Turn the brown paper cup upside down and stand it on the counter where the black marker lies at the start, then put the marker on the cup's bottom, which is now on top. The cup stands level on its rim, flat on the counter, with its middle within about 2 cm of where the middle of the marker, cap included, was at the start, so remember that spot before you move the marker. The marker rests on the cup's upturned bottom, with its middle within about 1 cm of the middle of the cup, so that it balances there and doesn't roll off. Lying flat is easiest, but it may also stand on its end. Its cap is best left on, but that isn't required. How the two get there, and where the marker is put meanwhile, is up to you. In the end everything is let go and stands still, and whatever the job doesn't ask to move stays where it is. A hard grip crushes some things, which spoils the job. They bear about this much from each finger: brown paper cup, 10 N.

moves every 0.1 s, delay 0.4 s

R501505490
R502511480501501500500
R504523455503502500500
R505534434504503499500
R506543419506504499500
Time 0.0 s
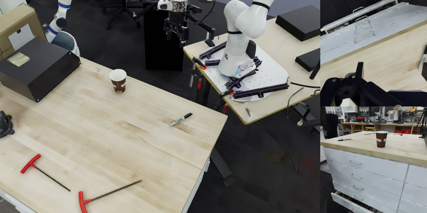C550 R519701513498599483562488423088e631607561

R506548414506504498500
R504549413506505498500
R502548413506505497500
R500546411506506497500
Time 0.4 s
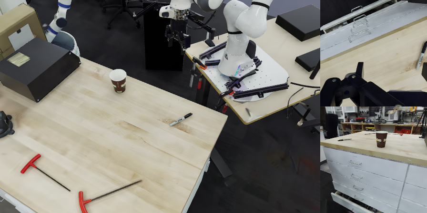C550 R521706502497599486562491422088e627606558

R499546409505506497500
R498550410505505497500
R497553413506504498500
R494551435505503498500
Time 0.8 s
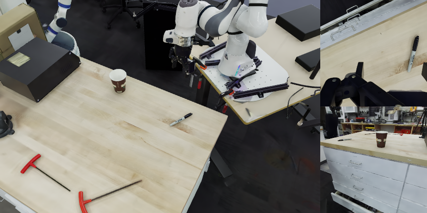C550 R525720478497600493559496419088e612602547

R492548456503503499500
R490533476502502499500
R490518488
R491505493
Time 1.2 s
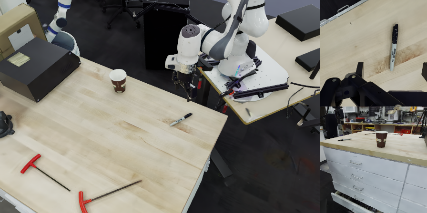C550 R528733454499600498555498417088e596603531

R492498495
R493497497
R495499498
R497500500
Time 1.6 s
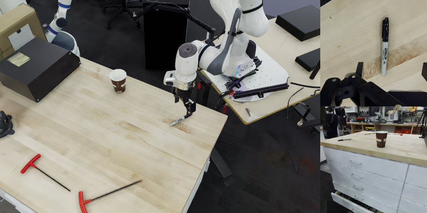C550 R527744447502600500554499416088e585607521

R499502501
R500502501
hold
hold
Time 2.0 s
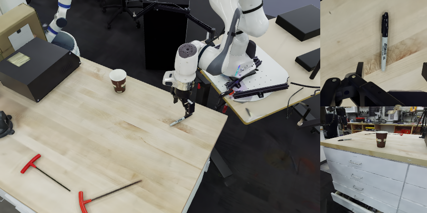C550 R525743445500600499554500416088e585608521

hold
hold
hold
R501507501500500500460
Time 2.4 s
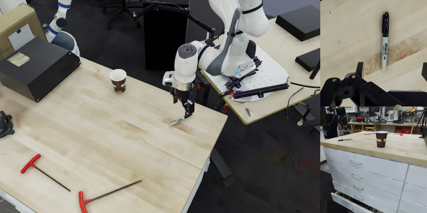C550 R525743446500600500554500416088e584608521

R502514502500500500460
R504528504500500500460
R505536504500500501461
R505539504499500501471
R506534503499500501481
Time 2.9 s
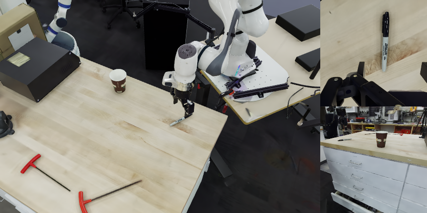C550 R525744446500600500554500416080e584608520

R505527501498500501490
R503521500
R503517499
R503514500
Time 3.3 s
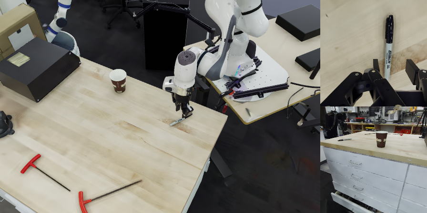C550 R526752447501600501554501416041e580610517

R503512500
R503509499
R503509499
R502509499
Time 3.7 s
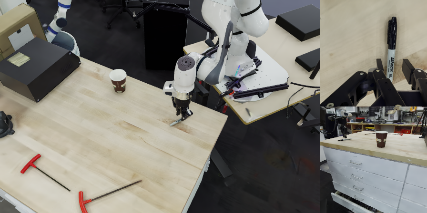C550 R526759447501600501554500416036e576613514

R502508499
R502507499
R502504499
R502502499
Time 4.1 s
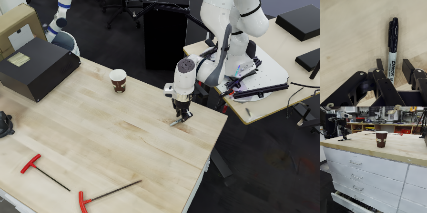C550 R527762447501600501554500416036e575614513

R501501499
hold
R501500499
R502501499
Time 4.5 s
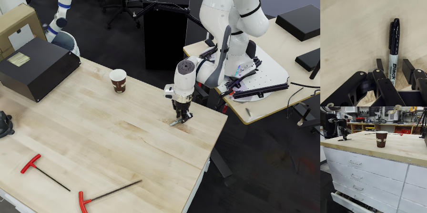C550 R527764448501600501554500416036e574615512

R503501501
R502500501
R501500502
hold
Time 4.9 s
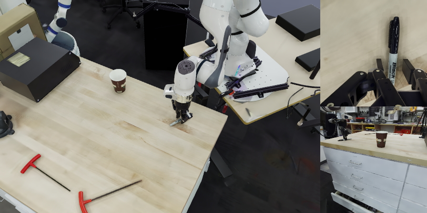C550 R526764447500600500554500416036e574615512

hold
hold
R500498500
R500498500
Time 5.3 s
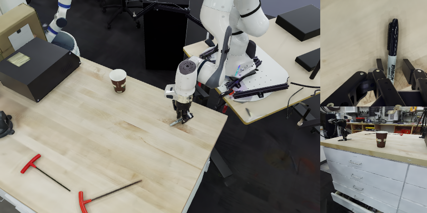C550 R527764447500600500554500416036e574615512

R500498500
R500498500
R500498500
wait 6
R501500501501500499464
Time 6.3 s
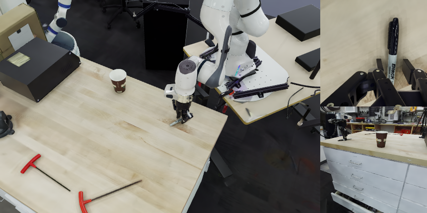C550 R527764447500600499554500416036e574615512

R501500501501500499464
R501499501501500499467
R501499501501500499477
R501492500501500500486
R500485500500500500489
R487477493500510500489
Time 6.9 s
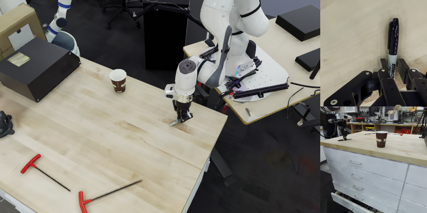C550 R527764447500600499554500416018e574615512

R475472486500519500489
R459478478500531499490
R448487472499538499490
R442497467499543498490
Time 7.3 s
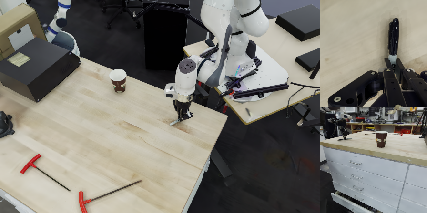C550 R527762447499600500553500415011e575614513

R440506463499545498490
R448521465500538497490
R457532468500531497490
R473535475500520498490
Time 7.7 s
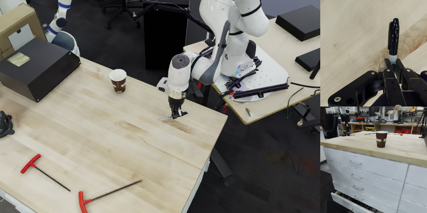C550 R516753444498600500527501404011e575614513

R484533482500511498490
R492526487500506498490
R494519489499503499490
R495513490498503499490
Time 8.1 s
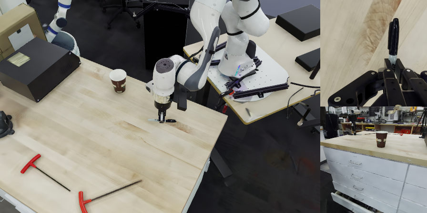C550 R502755437498600500491500400011e569620507

R495511491
R495510491
R495509491
R495509491
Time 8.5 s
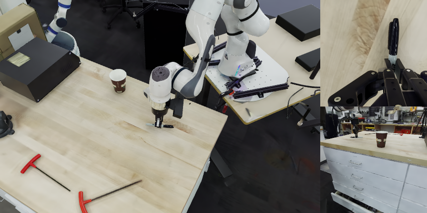C550 R500761436499600502486502401011e566625504

R495509491
R495509491
R495509492
R496507494
R498504497
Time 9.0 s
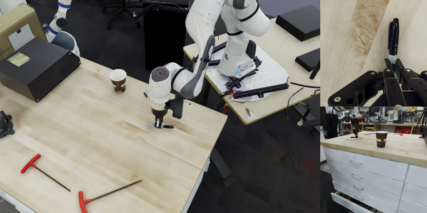C550 R500761435500600501485501401011e565625503

hold
hold
hold
R500498501
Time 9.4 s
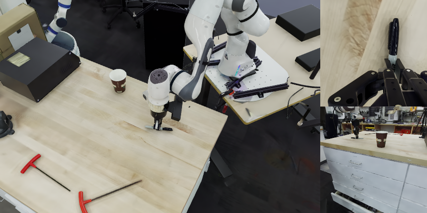C550 R499764434500600500483500401011e564627502

R501498501
R501498501
R501498501
R501498501
R501498501
R501498501
R501498501
R501498501
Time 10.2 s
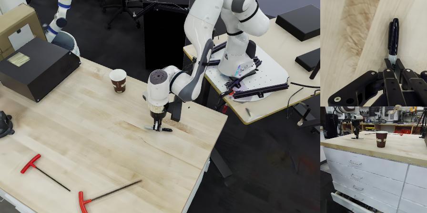C550 R499764433500600500483500401011e564627501

R501498501
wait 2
R501500502
R501501502
R502501502
R501500502501500500525
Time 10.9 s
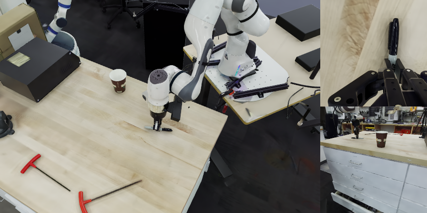C550 R499764433500600500484500401011e564627501

R501500501501500500525
R500488501501500500525
R500477502501500500516
R484465520505509507516
R470457539510517513509
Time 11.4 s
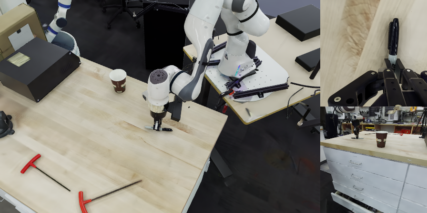C550 R499764433500600500484500401016e564627502

R456456558515525519517
R451459567518530522510
R448463569519532524518
R446466569519533525510
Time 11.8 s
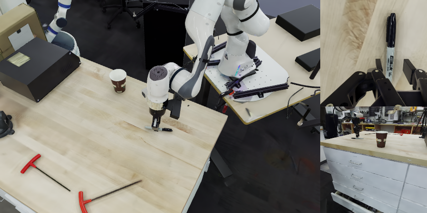C550 R496758435497600500480500402042e566625503

R445467568519534526530
R442466566519534527522
R438465564519533528521
R434467562520533529511
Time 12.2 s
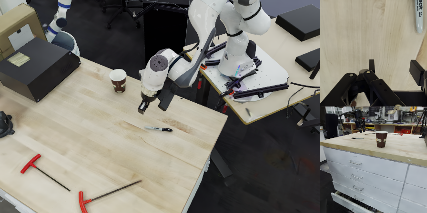C550 R480746454479596520453508412062e572620505

R443486550516524522500
R452505538512516516500
R466515523509508510500
R475516515507504507500
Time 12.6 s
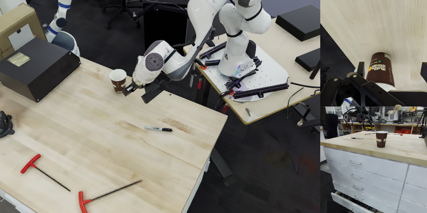C550 R466735476469584544425507434087e573620504

R480511505505501506500
R483505500503500505500
R484501497502499505500
R485500497502499504500
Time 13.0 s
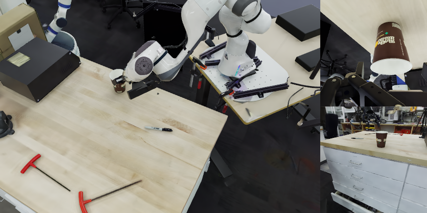C550 R456735489468575557414502449088e570625499

R485500497502499504500
R486501497502499504500
R488502497502499503500
R491503498
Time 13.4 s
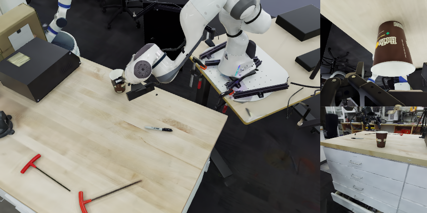C550 R455736491468574559413502450088e569627498

R495503498
R498502498
hold
hold
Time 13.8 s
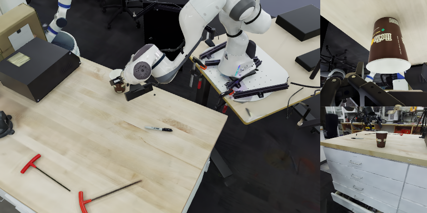C550 R452736491465572560414501449088e568628497

R502499500
R502499501
R502499501
R502499501
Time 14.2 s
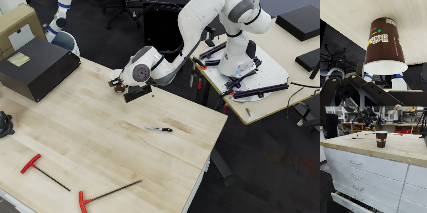C550 R451737490465571560414500449088e567629496

R503499500
R503499500
R503499500
R502499501
R502499501
R502499501
R502499501
R502500501
R503500502
R502500502
R502500501
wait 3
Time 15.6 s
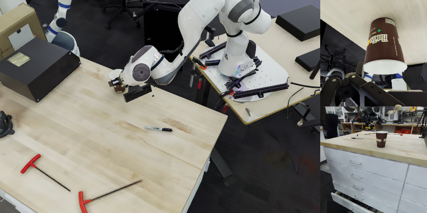C550 R451737490465572560414500449088e567629496

hold
R498504502
R497508505
R493514510
R489519514
R486523515
R484525515
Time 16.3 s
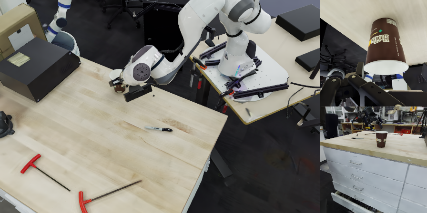C550 R452737490465572560414501449088e567629497

R484524513
R484522511
R485520509
R486518507
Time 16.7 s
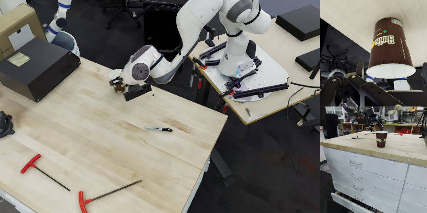C550 R451740494466572560413501450088e566630497

R487515506
R488511503
R489510503
R489510503
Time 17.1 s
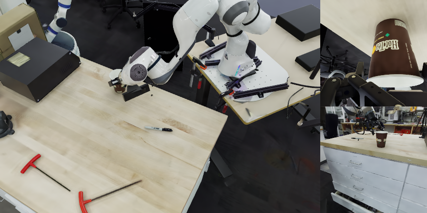C550 R449745499466572560413502450088e563632497

R489511504
R489512505
R490511505
R491509503
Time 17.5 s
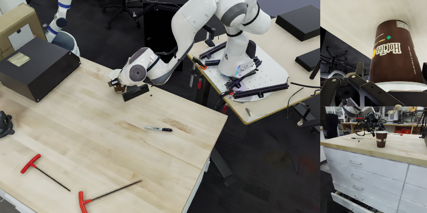C550 R448748500467572560413502450088e562633496

R491507501
R492506500
R492505500
R492505501
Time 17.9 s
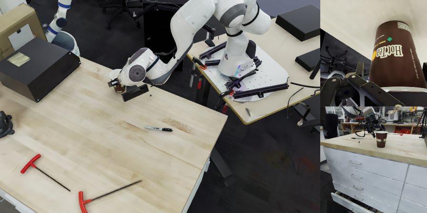C550 R447749501467572560414502450088e561634496

R493503501
R494501500
R495499499
R497498498
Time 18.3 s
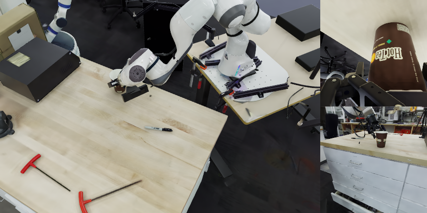C550 R447750501466573560414502449088e561635496

R499498499
hold
hold
hold
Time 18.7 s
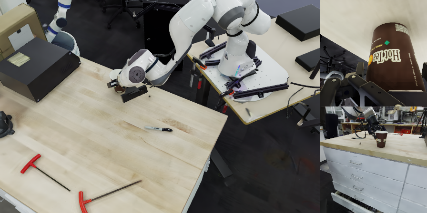C550 R445751502465572560414501449088e560636495

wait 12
R501500501500501500490
R501500501500501500490
R501500500500500500493
R500501500
hold
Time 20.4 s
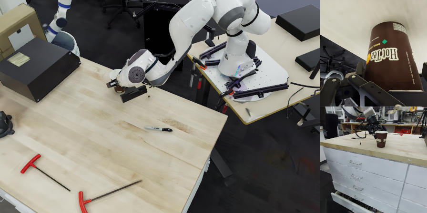C550 R445751502465572560414500449086e560636495

hold
hold
hold
R500497500
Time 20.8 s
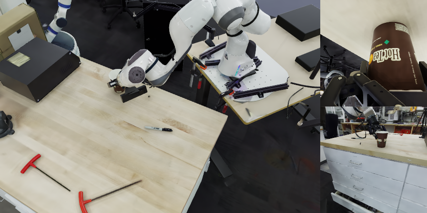C550 R445751502465572560414500449078e561635496

R500494500
R514487491493497496500
R529481482487493492500
R547478471479489486500
R561477463473486481500
R569480459469485477500
R571483459468484476500
R570486459469483476500
R567489459470483477500
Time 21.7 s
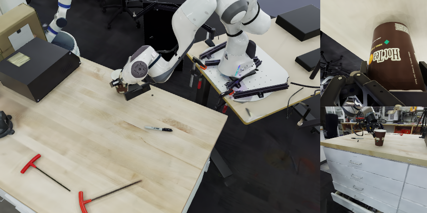C550 R451748497466578552417501445078e563630500

R565492458472483477500
R563493458473483477500
R562496458475484476500
R561497458476484474500
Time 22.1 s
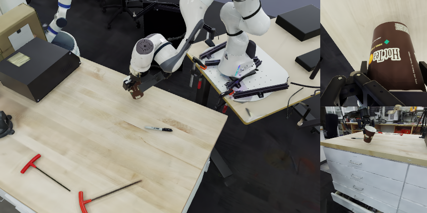C550 R471745485483596524425504434078e569617513

R560498458478484474500
R557500457479484474500
R554502456480485474500
R550505454481486473500
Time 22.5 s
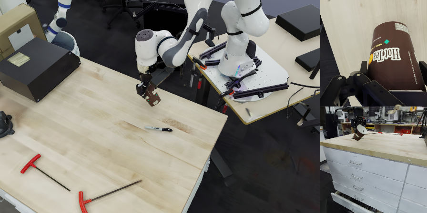C550 R490746473506600498437503423078e572613519

R537507459484489477500
R526508464487491481500
R516507471489494486500
R511505475491495489500
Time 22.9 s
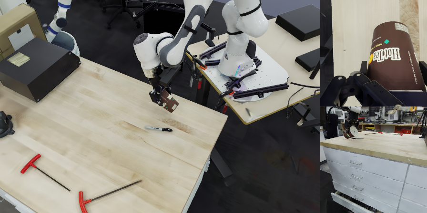C550 R511747462535592484450503413078e571614519

R503505481493497492500
R498504486494499495500
R494505489495500497500
R493505490495501498500
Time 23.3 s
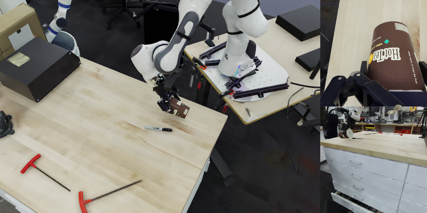C550 R522750454553582479459503409078e565618516

R493504490495501498500
R492503490495501499500
R492503490496501499500
R492503490496501500500
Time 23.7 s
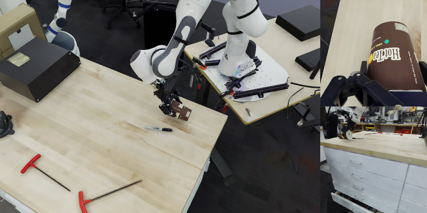C550 R524753452557580479461503408078e563620514

R491502490496501500500
R491502490496501500500
R491501490496501500500
R491500490496501500500
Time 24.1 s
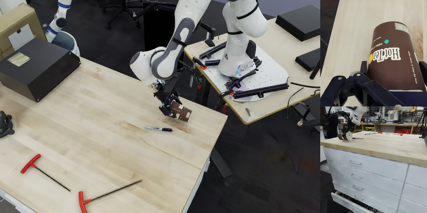C550 R524755452558579479462504408078e561621514

R491499490496501500500
R491499490495502500500
R491498491495502500500
R492499492496501500500
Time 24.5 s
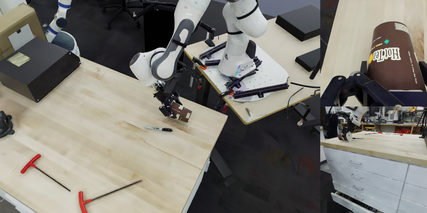C550 R524756452558579479462504408078e561622513

R494500495
R497501497
R500501498
hold
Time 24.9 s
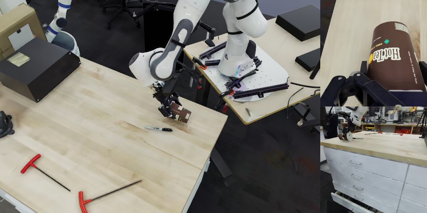C550 R523755451558578477461502408078e560623513

hold
hold
hold
hold
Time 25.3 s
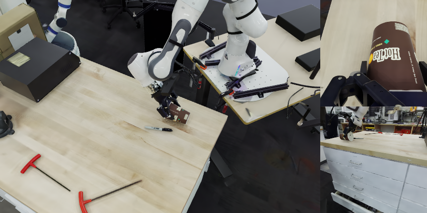C550 R522756449558578475461500408078e559623514

R500499501501500501510
R500499501501500501510
R502496501501500501507
R505494501
R512488499502500505500
R519483498504501510500
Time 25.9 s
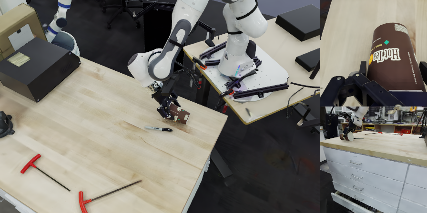C550 R522756449558578475461500408084e559623514

R527482496510501521500
R533481495515501531500
R533482497518500538500
R531482498519500541500
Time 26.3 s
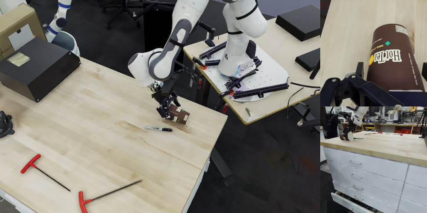C550 R522755449557579475461499408088e561622514

R524485501518501541500
R517488504517502541500
R508492506516502541500
R502494507515502539500
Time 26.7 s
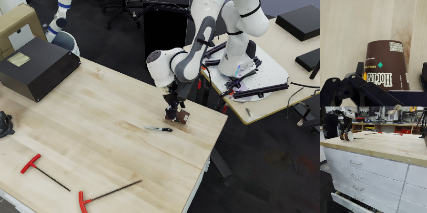C550 R527752444532594487461500408088e574615514

R499495506510502530500
R495496505510502531500
R491496507513502533500
R487497508516502538500
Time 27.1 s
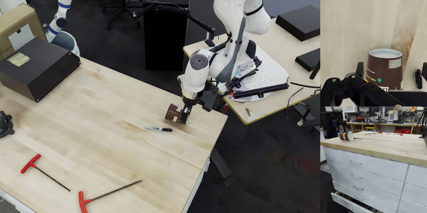C550 R532749442491599506462502408088e586609515

R487498503517501541500
R485506499513501532500
R484514497508500523500
R481520499505500513500
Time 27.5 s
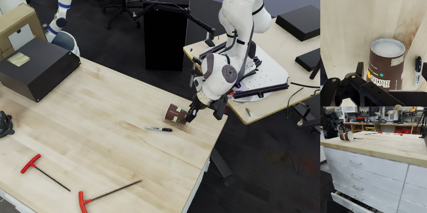C550 R532748444460590518461501408088e590610512

R479521502503500508500
R480520503502500506500
R483520502501500504500
R487519502500499503500
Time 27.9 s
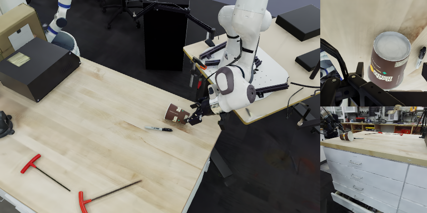C550 R532751445437573528460501408088e593614503

R490518502
R493514502
R494510501
R495506499
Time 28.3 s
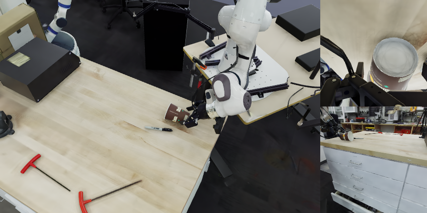C550 R528757447435569531459501409088e591618497

R495503498
R495502498
R495501498
R496502499
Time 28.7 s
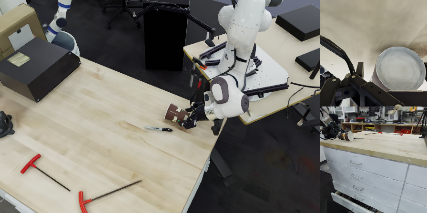C550 R527761448434569531459501409088e590620495

R498502499
hold
hold
hold
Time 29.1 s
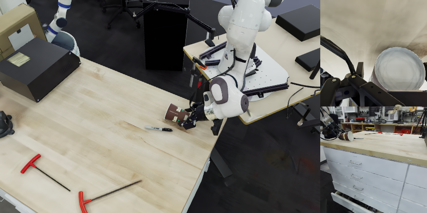C550 R526761448434569530459500409088e590620495

hold
hold
hold
hold
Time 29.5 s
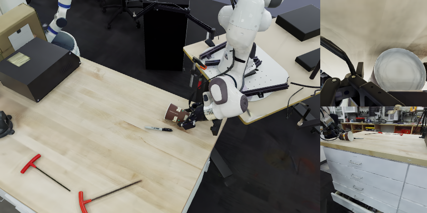C550 R526762448433568529460500408088e590620494

hold
R499499501500500500479
R499500501500500500479
R499500501500500500483
R500500500500500500493
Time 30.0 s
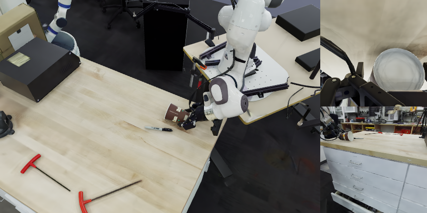C550 R526762447433568529460500408088e590620494

hold
hold
hold
hold
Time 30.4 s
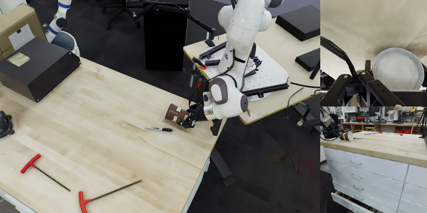C550 R525762448433568529460500408068e590620495

R500497500
R500493500
R503483499496500491500
R506472498493500482500
R509463499489500473500
R510456503487500467500
R512457506485500465500
R514461507484499464500
R516467507484498464500
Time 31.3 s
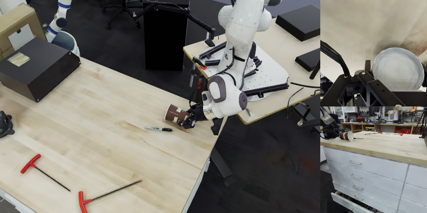C550 R526760445439575526460500408068e590618498

R517472505484497464500
R516476504484497465500
R515478502484497465500
R515481503485497465500
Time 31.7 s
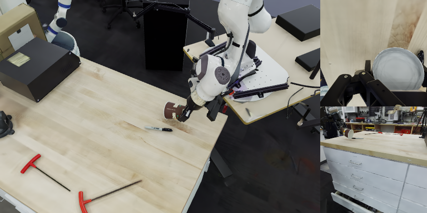C550 R527750444469594515458500409068e588610512

R514481500484497464500
R512483496484497463500
R510487493483497463500
R507493491483497462500
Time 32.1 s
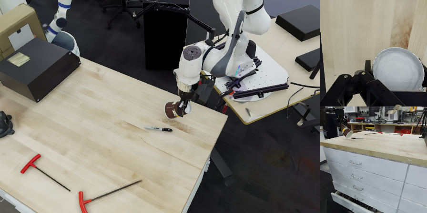C550 R529744445503600498458500409068e587608519

R505497490482498462500
R502501489484498465500
R500501489485498469500
R500502488488498477500
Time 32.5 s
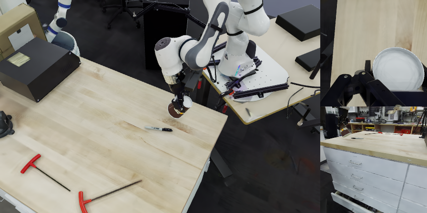C550 R532739447537592484459501409068e582609520

R501501487490499484500
R502500487493499490500
R504499488495499493500
R504497489495499495500
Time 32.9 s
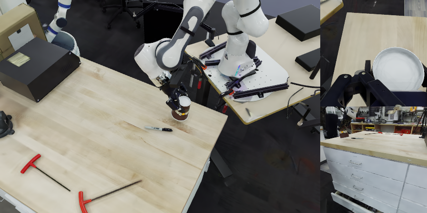C550 R532741448563573474460502409068e569616516

R504496490495499495500
R504496490495500495500
R504496491496500496500
R504495491496500496500
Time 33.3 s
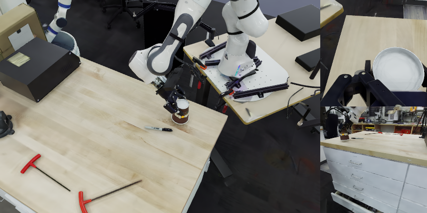C550 R532745447568567472460502408068e563620513

R504494491496500496500
R504494491496500496500
R505494491496500496500
R505494491496500496500
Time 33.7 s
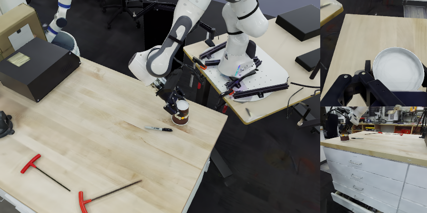C550 R532746447569567472461502408068e562622513

R505494491496500496500
R505494491496500496500
R505494491496500496500
R504494493496500497500
R501494496497500498500
R500494499
R499496500
R500498500
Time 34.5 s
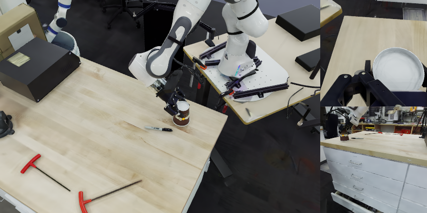C550 R533746446570565471461501408068e562622512

hold
hold
hold
hold
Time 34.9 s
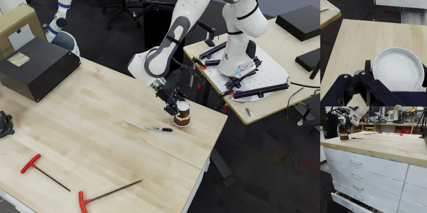C550 R532745445571563469461500408068e561623513

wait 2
R500499501501500500520
R500499501501500500520
R500499501501500500517
R500499501501500500508
R497493502502500503500
R494487504503500506500
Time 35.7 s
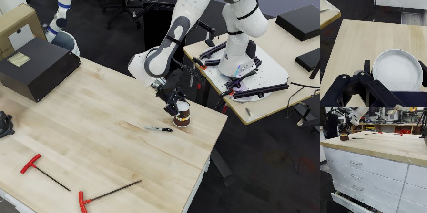C550 R533745445571563469461500408075e561623513

R487472507507500515500
R481459511511500522500
R470461507513498531500
R463467502514496537500
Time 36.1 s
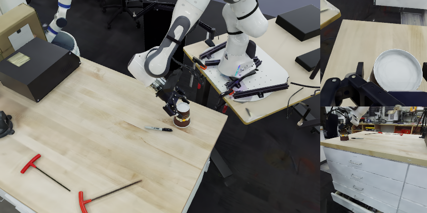C550 R532745444571563469461499408088e562622513

R453491490513492540500
R447513481512489540500
R442530474512486538500
R438538471512485537500
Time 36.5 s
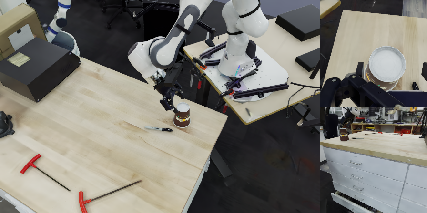C550 R525735445558578476462500407088e569616516

R444534473509488529500
R453528476507491523500
R467518485504494514500
R477510491503497509500
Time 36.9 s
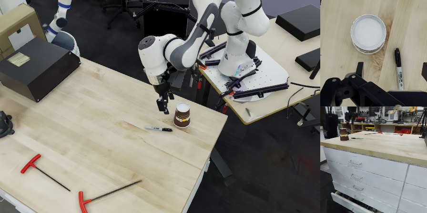C550 R511734440524597491474498404088e575613515

R484504495501498505500
R488501496501499504500
R490502496501499504500
R492503496501499503500
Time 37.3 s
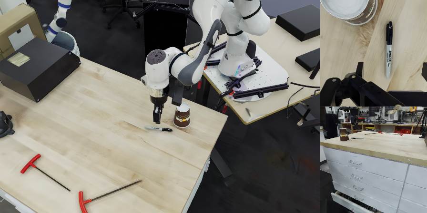C550 R500742435504600499483500402088e573618508

R494504496
R496504497
R497502498
R498501500
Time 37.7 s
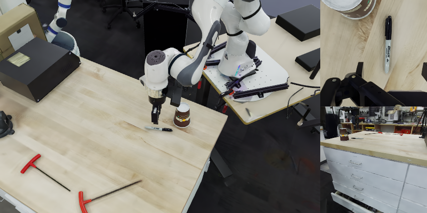C550 R498742435502600500483500401088e573618507

hold
hold
hold
hold
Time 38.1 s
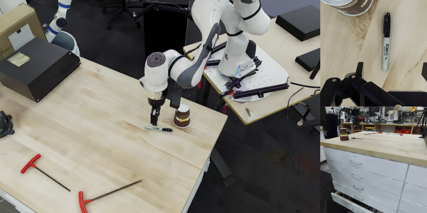C550 R497743434500600500484500401088e572619505

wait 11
R503507500500500500460
R504514500500500500460
R507528499500500500460
R507538497500500500461
R507542496500500500471
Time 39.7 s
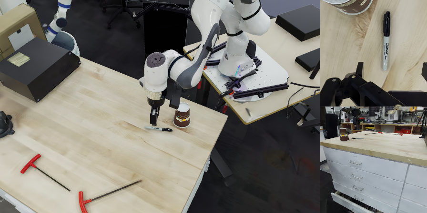C550 R496743434500600500484500401086e572620505

R506538495499501500481
R504532495499501500490
R502526495
R502521495
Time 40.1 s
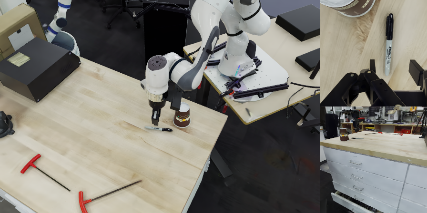C550 R498748434500600501484501401051e572621504

R502518495
R502516495
R502514495
R502514495
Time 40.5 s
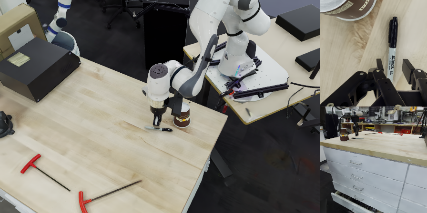C550 R499757434500600501484501401036e569624501

R502515495
R501514495
R501512495
R501510495
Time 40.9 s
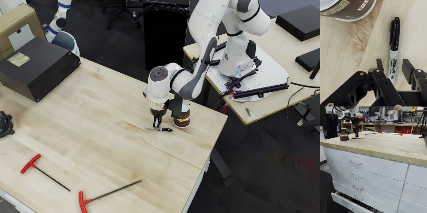C550 R499760434499600502484501401036e569625500

R501508494
R501506494
R501506494
R501506494
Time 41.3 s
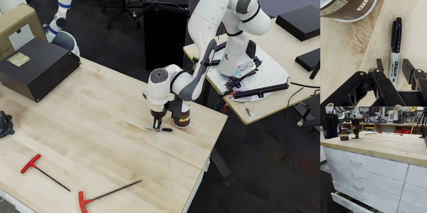C550 R499762435499600502484502401036e568626499

R501505495
R500504496
R499502497
R498500498
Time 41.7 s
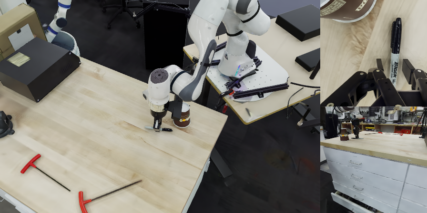C550 R499763434500600501484501401036e568627499

hold
hold
hold
hold
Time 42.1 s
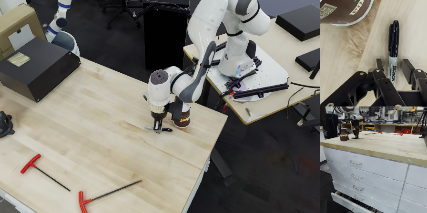C550 R499764433500600500483500402036e567627498

hold
hold
hold
hold
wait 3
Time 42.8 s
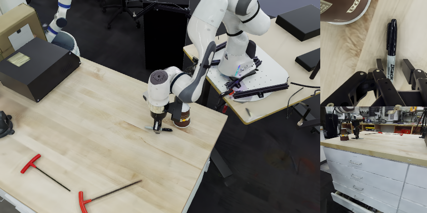C550 R499764433500600500483500402036e567628498

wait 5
R501500501500500500464
R501500501500500500464
R501500501500500500467
R501499501500500500477
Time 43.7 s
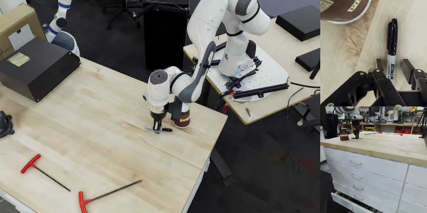C550 R499764433500600500483500401036e567628498

R501489501500500500486
R501479501500500500489
R501453501500500500489
R501429501500500500489
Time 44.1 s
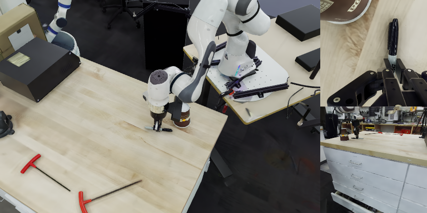C550 R499764433500600500483500401012e567627498

R505412504
R510404509
R529423521
R546444532
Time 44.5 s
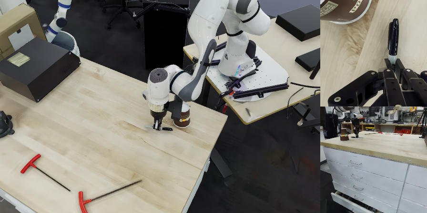C550 R499759432501600500483500401011e569625500

R561469540503501502490
R569485545503501503490
R565496542502501503490
R557502537501502504490
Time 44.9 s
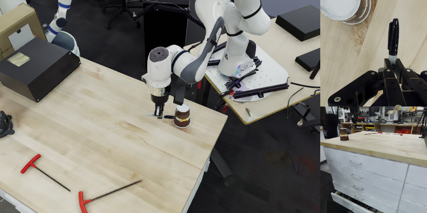C550 R502735432502600498484498401011e576616509

R536507526500502504490
R519510517499502504490
R506510509499502505490
R500509505499502505490
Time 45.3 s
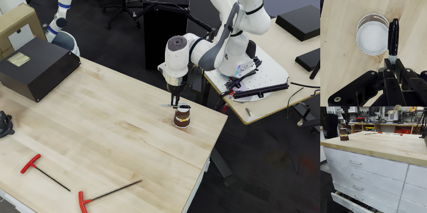C550 R520730442504600501485501401011e587608520

R498508502499501504490
R498507501500501504490
R497507500500501504490
R497507499500501504490
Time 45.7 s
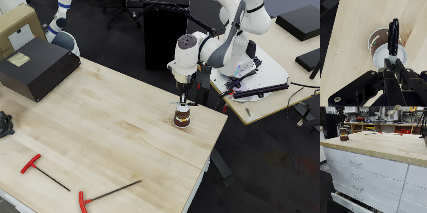C550 R528733447504600501484501401011e591605525

R496507499499501504490
R496507499499501504490
R497505499500501504490
R497504499500501504490
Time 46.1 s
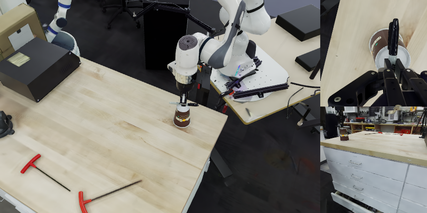C550 R528734447503600501484501401011e590605525

R497503499500501504490
R496502499500501504490
R496502499500501504490
R498502499500501503490
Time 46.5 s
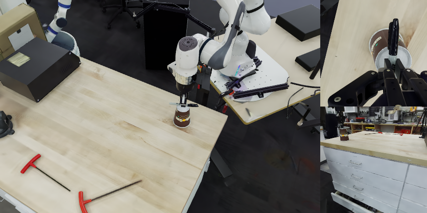C550 R528736447503600500484501401011e590606524

R499502499
hold
hold
R498500501
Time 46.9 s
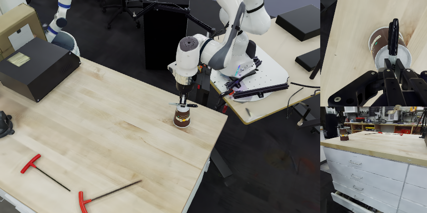C550 R527736447501600500484501401011e590606524

hold
hold
hold
hold
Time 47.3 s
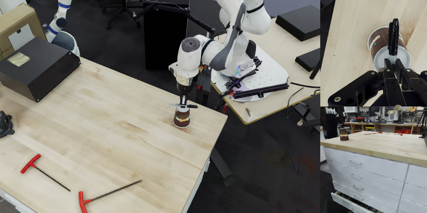C550 R527736447500600500483500401011e590606524

hold
R500499500500500500540
R500499500500500500540
R500499500500500500540
R500499500500500500540
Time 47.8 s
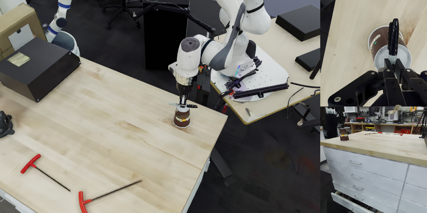C550 R527736447500600500483500401011e590606524

R500489500500500500540
R500480500500500500540
R500457500500500500539
R501437502500500499530
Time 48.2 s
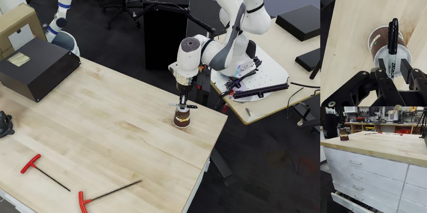C550 R527736447500600500483500401034e590606524

R502435503501500499521
R503441505501500499512
R504462506
R504480506
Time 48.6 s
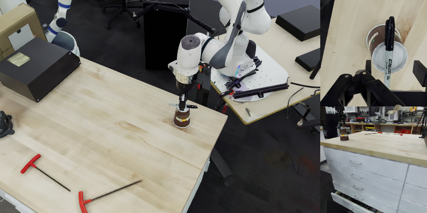C550 R526732446499600500483500401071e591605526

R503492505
R503497504
R502498504
R502498504
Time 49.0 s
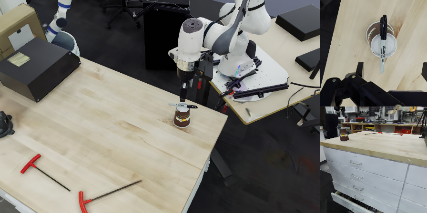C550 R526716446499600498484498401088e596603533

R501497502
R500497501
R500498500
hold
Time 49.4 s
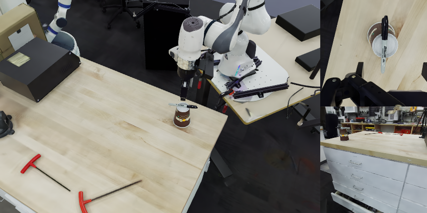C550 R527716447499600499484499401088e596603533

hold
hold
hold
hold
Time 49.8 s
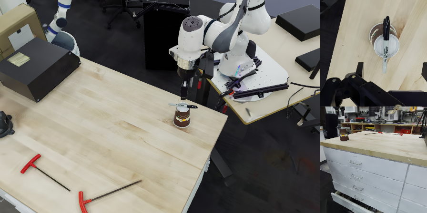C550 R527715447500600500483500401088e596603533

hold
hold
hold
hold
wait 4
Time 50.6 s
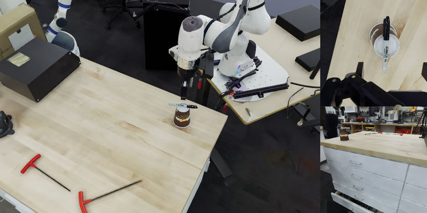C550 R527715447500600501483501401088e596603533

hold
hold
hold
hold
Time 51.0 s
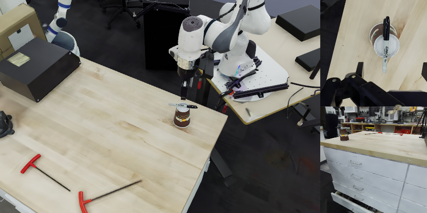C550 R527715447500600501483501401088e596603533

done
